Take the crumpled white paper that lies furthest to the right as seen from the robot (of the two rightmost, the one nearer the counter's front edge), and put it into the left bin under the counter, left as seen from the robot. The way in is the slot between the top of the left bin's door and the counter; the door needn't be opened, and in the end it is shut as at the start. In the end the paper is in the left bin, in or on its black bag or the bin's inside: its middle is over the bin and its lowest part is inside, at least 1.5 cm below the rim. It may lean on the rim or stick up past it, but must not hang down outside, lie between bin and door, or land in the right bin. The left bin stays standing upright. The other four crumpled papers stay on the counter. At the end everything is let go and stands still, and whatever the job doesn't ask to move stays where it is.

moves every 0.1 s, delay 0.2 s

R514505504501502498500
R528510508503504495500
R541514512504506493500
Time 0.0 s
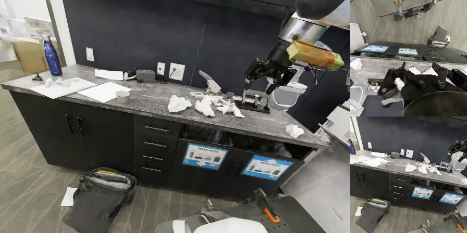C532 R582536366496598519400496497088e594448236

R538514510504506494500
R539516510504507494500
R541517510505507493500
R546518512505508492500
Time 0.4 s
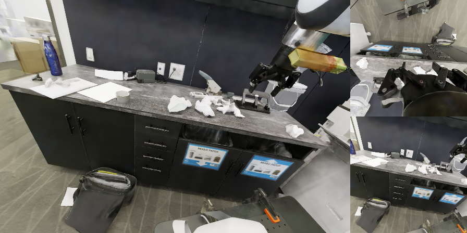C532 R591539369502598521400501502088e593447238

R537515509504507493500
R538516509504507493500
R540516510505507493500
R545517511506508492500
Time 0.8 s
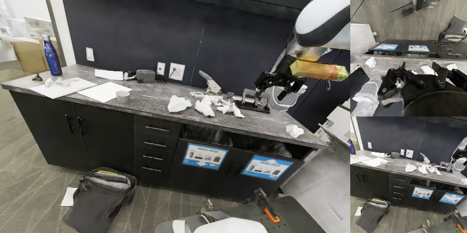C532 R603543372510597524401508508088e591447242

R537515508505507494500
R537516508504507494500
R539516510505507493500
R544517511505508492500
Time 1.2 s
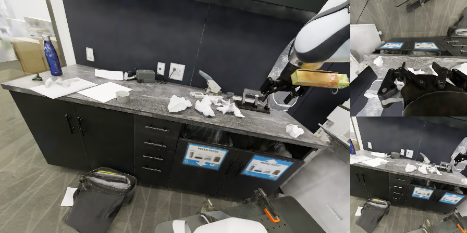C532 R614547375517595527402514514088e590446247

R535515509504507494500
R535516509505507494500
R537515511505507494500
R542516513506508494500
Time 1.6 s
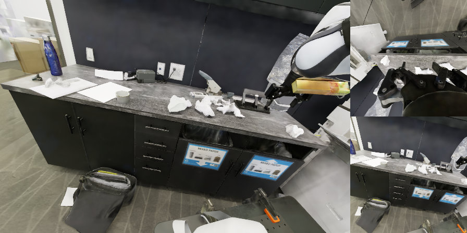C532 R625552378525592529404519521088e590445253

R534514510505506495500
R535514512505507496500
R537515514506507496500
R542516516507508495500
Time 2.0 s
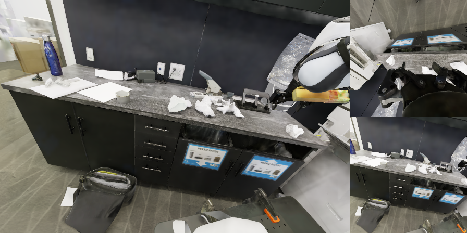C532 R635555380531590531407523527088e591445259

R534514514506507496500
R535515514506507497500
R536516516507508498500
R541517517508508498500
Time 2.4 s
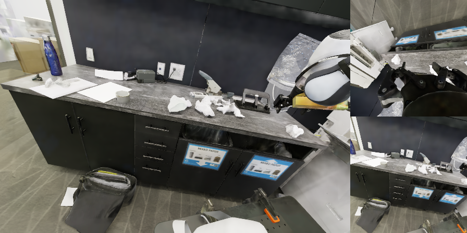C532 R647560383538586533410526536088e594446267

R534514515507507499500
R535517515507507500494
R537517516508508500494
R542518517509509500500
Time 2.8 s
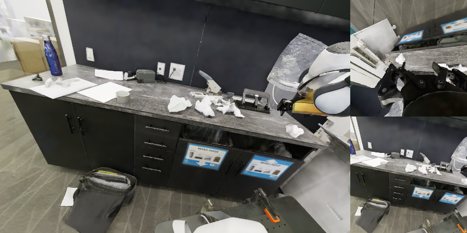C532 R657564386543583535414526544086e600447275

R535516514508507501500
R536518514509507502500
R537519515510508502500
R542520516511509502500
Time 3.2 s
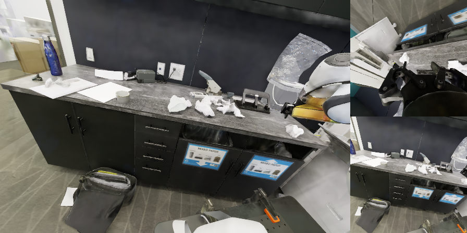C532 R667568388547580537418524551082e605450282

R534517514509507503500
R535519515510507503493
R536520515511508504493
R539520515512509504495
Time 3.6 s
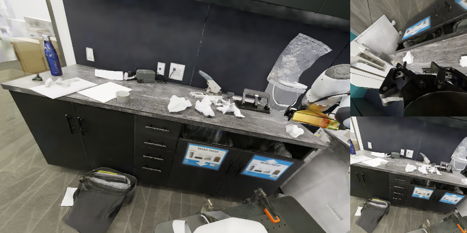C532 R678574392550577540423518561080e612454290

R534518513509507504500
R531517513508506504500
R525515513508505504500
R521513512508504503500
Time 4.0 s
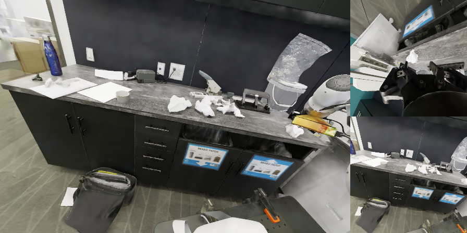C532 R688578394552574543428512568074e618459295

R518511510507504503500
R516509508505503503500
R513507506504503502500
R511505505504502502500
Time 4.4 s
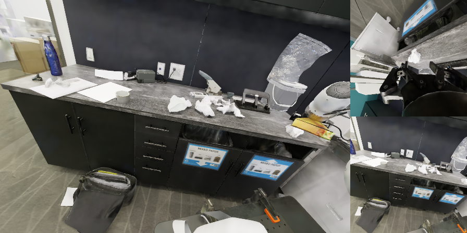C532 R695582397553572545431505572074e623463299

R510505504504502502500
R510504504504502502500
R510505503503502501500
R508504502502502501500
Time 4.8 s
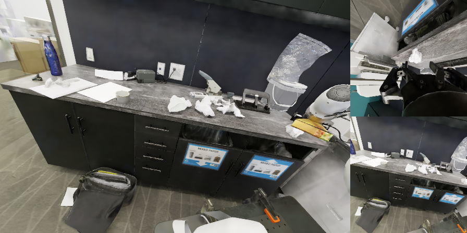C532 R697583398553572546432503574074e626465300

R505503502
R503501501
R502501500
hold
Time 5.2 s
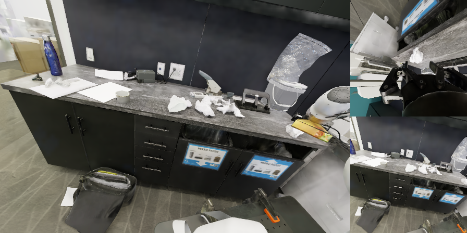C532 R699584399553571546433501574074e628467300

hold
R508513505503500498500
R514525511506500495500
R516530513506500494500
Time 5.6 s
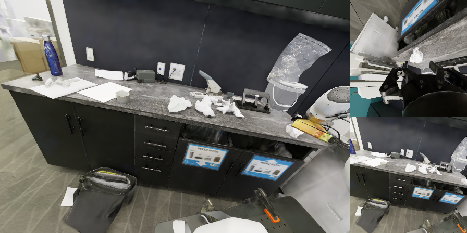C532 R699585399553571547434501575074e629468300

R518536516507500494500
R518537518507500494500
R516532517506500495500
R514528515505500496500
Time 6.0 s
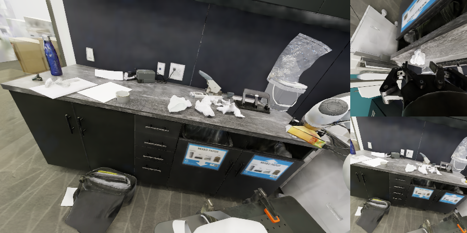C532 R704593402558563551434501575074e635474302

R511521512504500496500
R509515510503500497500e518518498
R505509506502499498460e514511496
R503505502501499499460
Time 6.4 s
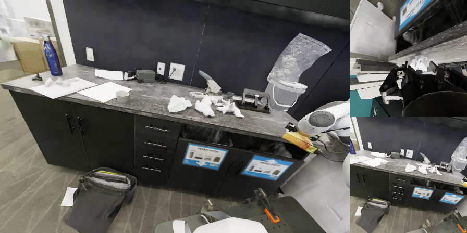C532 R708601406561559553434500575074e640480304

R503502499499499499460
R501500499499499498460
R499500500498499498460
R498501500498498498460
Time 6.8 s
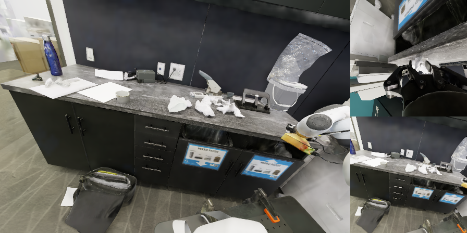C532 R709602407561558554435498576040e643482303

R499502498498499498470
R499502498498499499478
R499502498499499499478
R499502498499500500478
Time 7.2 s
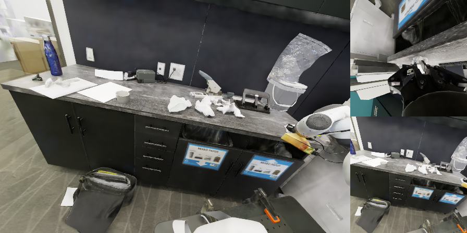C532 R709602407561557554434499575022e643482303

R499501498
R499501498
R499501498
R499501498
R499492498
R499483498
R499470498
R499457498
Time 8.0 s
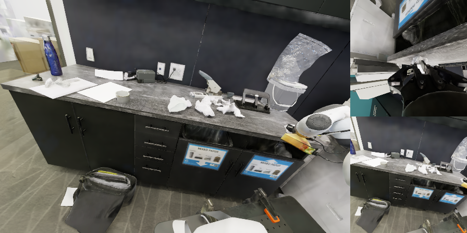C532 R709602407561557554434500575022e642482303

R498461497e489477487
R497470496e492481488
R497482494
R497491494
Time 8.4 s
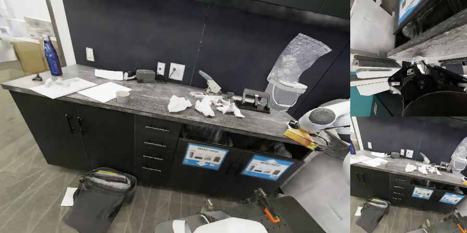C532 R709593408562556554434501575022e641479301

R497494495
R497494497
R498493498
R499493498
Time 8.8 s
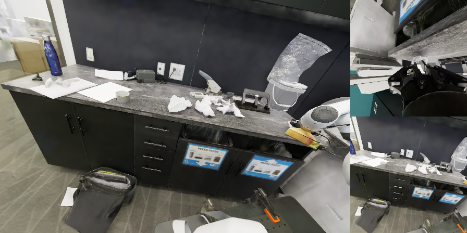C532 R709593407562557554434501575022e640477300

R499495499
R499498499
hold
R500502500
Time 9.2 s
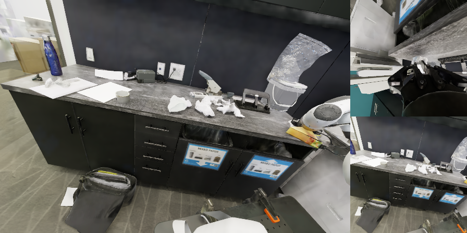C532 R709590406561558554434500575022e640476299

R501502501
R501501501
R501501501
R501501501
R501501501
R501501501
R501501501
R488501494
R476501486
R464500479501499499490
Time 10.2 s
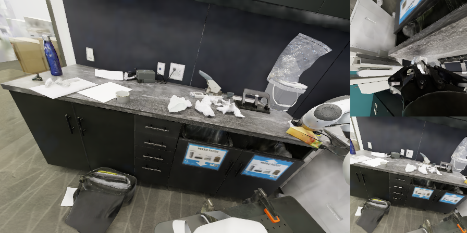C532 R708591406561558554434500575022e639475299

R468496479
R466492476
R464489474
R460489472e481472479
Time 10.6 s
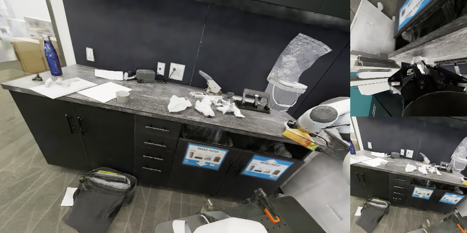C532 R700594403560560554433501574022e637473298

R468489477502500498490e486477480
R467489475502500498490
R467490473502500498490
R463490472503500498490
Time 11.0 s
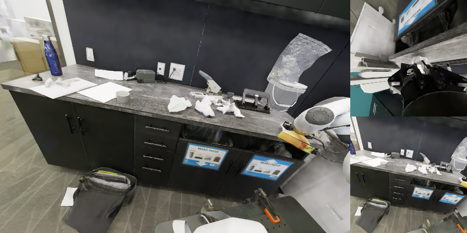C532 R689593397559560554432501574022e633467294

R469488478504500498490
R468487479504500498490e479480483
R467486478504499498490e478480483
R463487475504499498490
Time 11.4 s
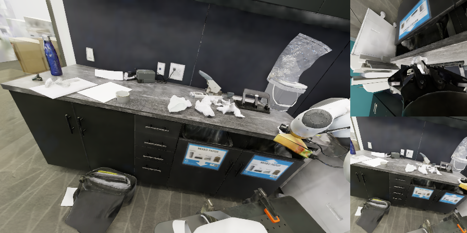C532 R678594390559561554432501573022e629463291

R471488479504500498490
R470487479504500497490
R467487480504500497490
R463487478504500498490e469482487
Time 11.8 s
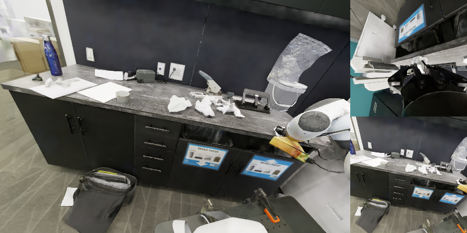C532 R667594382558561554431501572022e624458287

R470487483504500498490e474485487
R470489483504501498490
R470493482504501498490
R464496482504501498490
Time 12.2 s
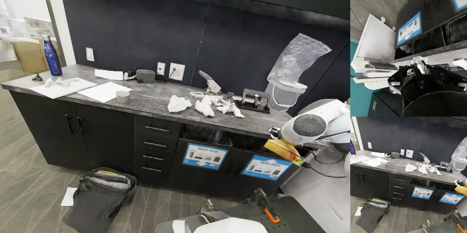C532 R656594377557560555430502571022e619455286

R471494487504501498490
R469497490504501498490
R467500494505501498490
R461505495505500498490e500502506
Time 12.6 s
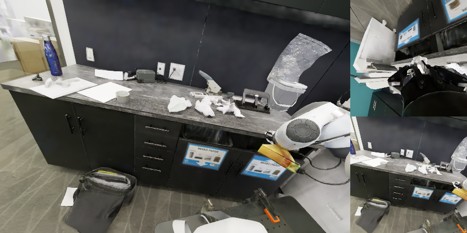C532 R647597371558561555430503571022e615453285

R467503499505500498490e504503505
R467510501504500499490
R469517503504500500490
R466524505503500501490
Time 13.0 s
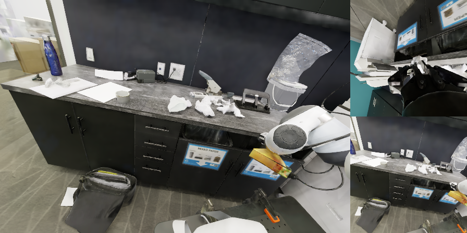C532 R636599367559559556429505570021e615454287

R470522507503500501490e540528522
R467525509e544536528
R467529511502500501490
R464534512501500501490
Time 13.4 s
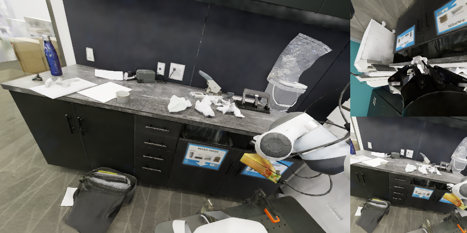C532 R629604366559558556429505570021e621459292

R469529513
R469532514500499501490e532551537
R470533515e529556538
R468537514500500500490
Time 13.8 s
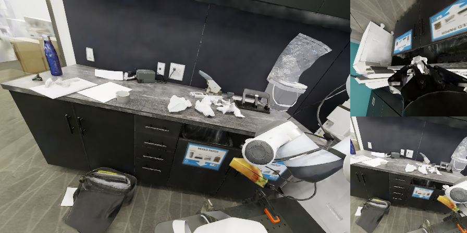C532 R618613366558558557428505569021e631470301

R473533514
R470535517501499500490e515559537
R469535521502498499490e510561537
R466538523502497499490
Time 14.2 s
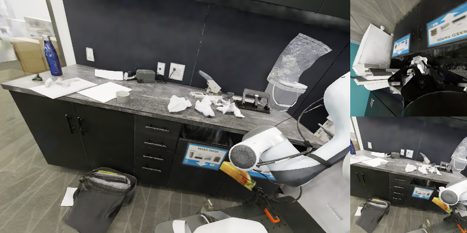C532 R612620366559559556428507569021e636481309

R472534520
R473532528502497499490
R475530536503496498490e494550527
R474529544504495497490e490549527
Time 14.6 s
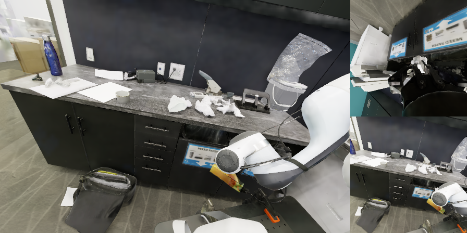C532 R603628368558559557427508567021e637494317

R480524537504496497490
R484522540504495497490
R487518545505494497490
R489514553506493496490
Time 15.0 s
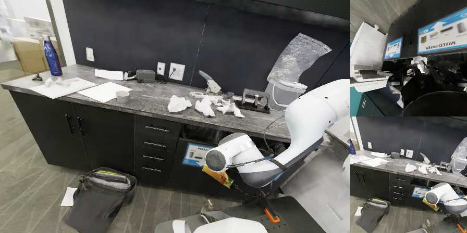C532 R597635378557557559424509564021e635505323

R491511546505494497490
R491510548504493498490e478508515
R491510550504492498490e475504515
R491508556505491497490
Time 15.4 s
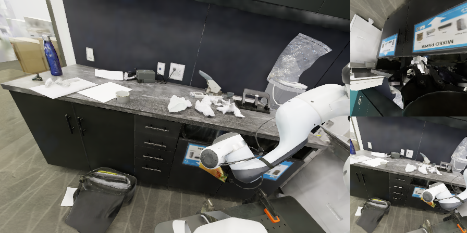C532 R595638389557553564421511561021e632510327

R492505548505492498490
R492504550505491498490
R492505551504491498490e471500514
R493507555504490497490e468501515
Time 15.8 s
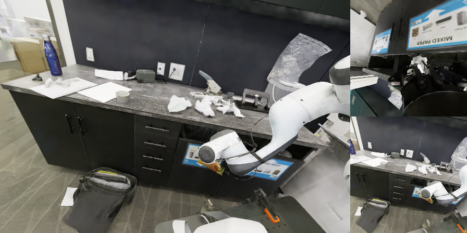C532 R594638400555550567419511557021e628511329

R493505547504492497490
R491504550505491497490
R491505551505491497490
R492508553505491497490e467510514
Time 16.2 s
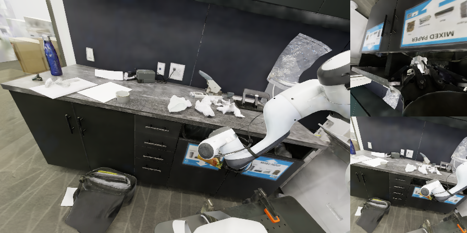C532 R594640413552547572416513553021e622512332

R494511545504493498490e468509513
R493514541504494498490
R491515536504495499490
R492517531504497500490
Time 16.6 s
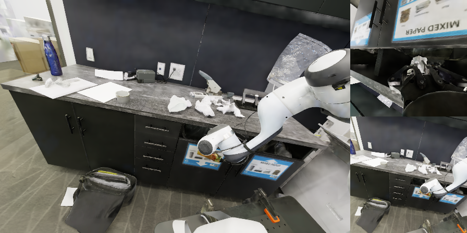C532 R594641425549543576413515548021e616513335

R493518527503497501490e474517509
R494517523503497501490e474514508
R494514521503497501490
R494511519503498501490
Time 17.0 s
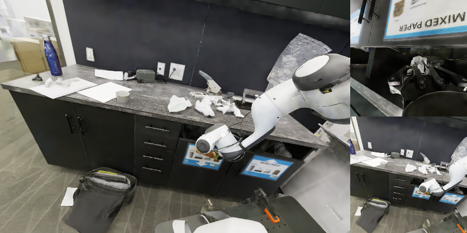C532 R593643431549541577413515547021e612516337

R494510516502499502490
R495511514502499502490e479508505
R496512514e478508505
R495510512502499502490
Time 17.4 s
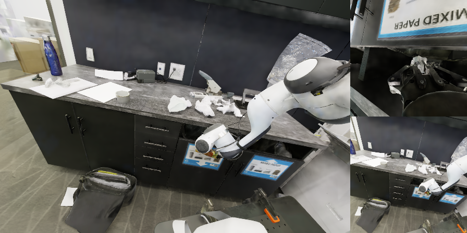C532 R593645435548540578412515546021e608518338

R494507510503499502490
R494506507502499502490
R495507504502499502490
R496507503
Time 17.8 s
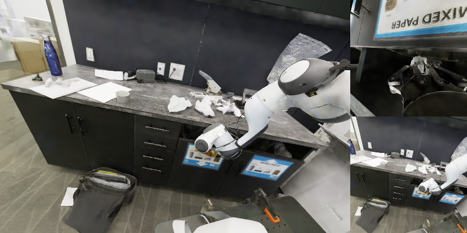C532 R593646437548539578412516546021e605519339

R496506503
R496505503
R496503503
R498502502
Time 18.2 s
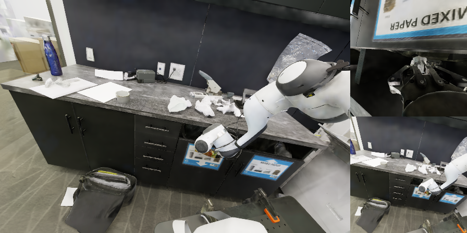C532 R593647438547539579412514545021e604520339

hold
hold
hold
hold
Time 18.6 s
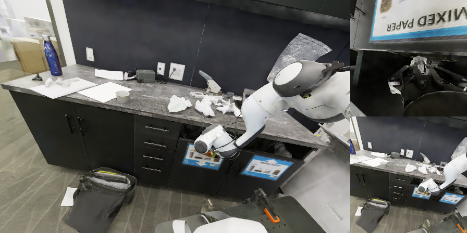C532 R592648438547539579412513545021e602520339

hold
hold
R500499499500500500540
R500499499500500500540
R500499499500500500540
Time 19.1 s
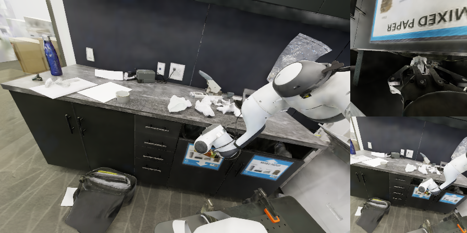C532 R592648438547539579412513545021e602520339

R500499499500500500540
R500499499500500500540
R500499499500500500537
R500499499500500500527
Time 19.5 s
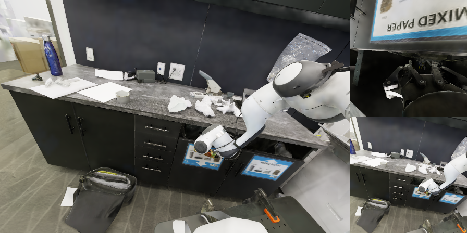C532 R592648438547539579412513545061e602520339

R500499499500500500518
R500499499500500500508
hold
hold
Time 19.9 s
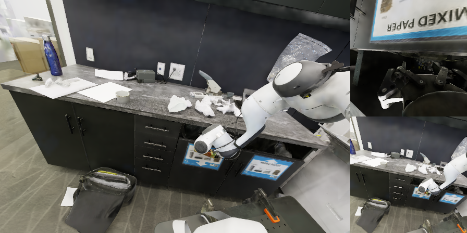C532 R592648438547539579412513545088e603520339

hold
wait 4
R496492488499500500500
R492486475
R489480465498501501500
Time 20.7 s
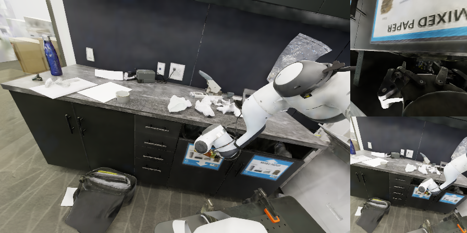C532 R592648438547540579412513545088e603520339

R489476457
R490474452498502501500
R493474451498503500500
R494474450499503500500
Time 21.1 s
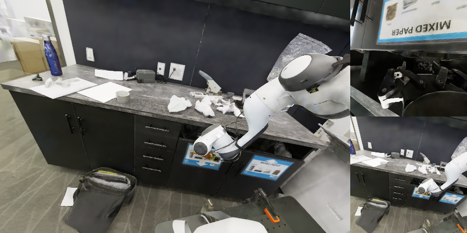C532 R587645430545542579411513544088e604515338

R495474450
R496476454
R499480464
R500467468
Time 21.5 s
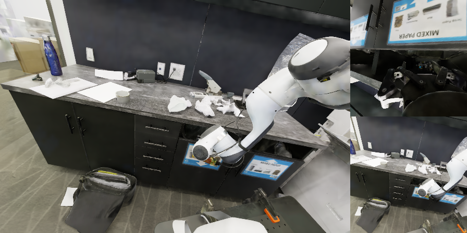C532 R583640416545543578411513544088e603506337

R500452469501503500500e507457483
R502457477501503500500e507462484
R504467485
R508481492
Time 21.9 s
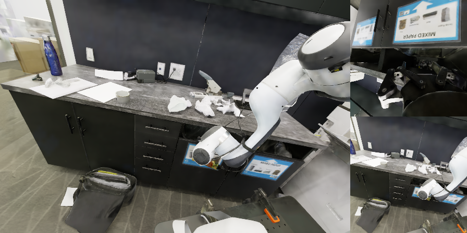C532 R580632406545543578411512545088e604499334

R507490497
R505494499
R504495501
R502495502
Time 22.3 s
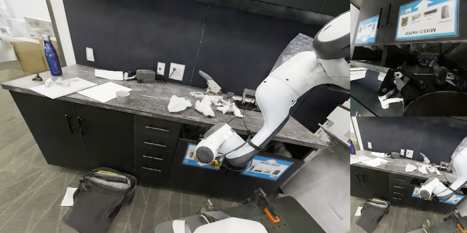C532 R582628403545543578411513545088e605494332

R501496502
R500497502
hold
hold
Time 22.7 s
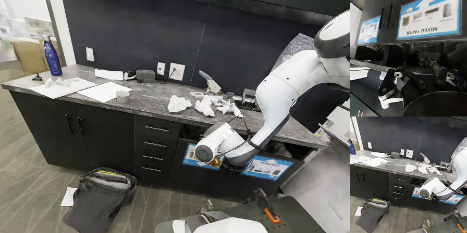C532 R583627404547543577412513546088e605493332

hold
hold
hold
hold
hold
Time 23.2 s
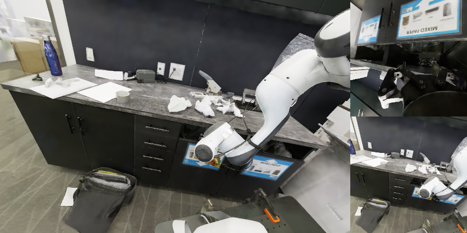C532 R582627404547543577412513546088e605493332

hold
hold
hold
hold
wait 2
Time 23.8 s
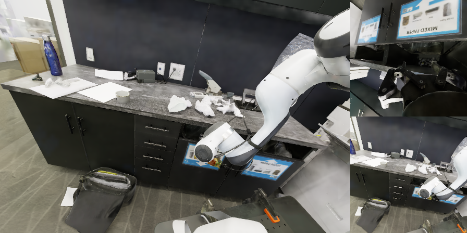C532 R582627404547542577412513546088e605493332

hold
hold
hold
hold
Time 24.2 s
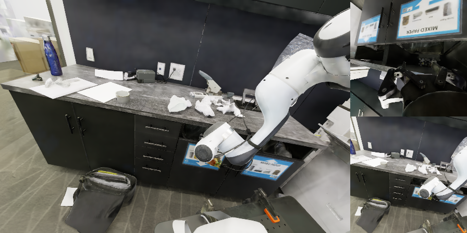C532 R582627404547542577412513546088e604493332

hold
hold
hold
hold
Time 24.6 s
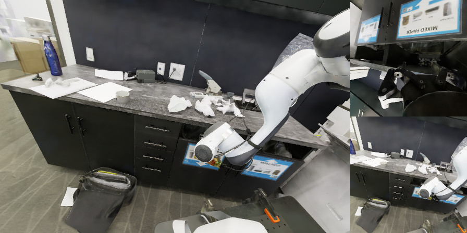C532 R582627404547542577412513546088e604493332

hold
hold
hold
hold
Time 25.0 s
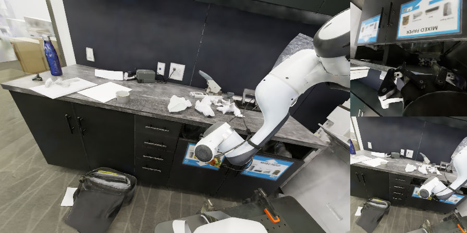C532 R582627404547542577412513546088e604493332

done
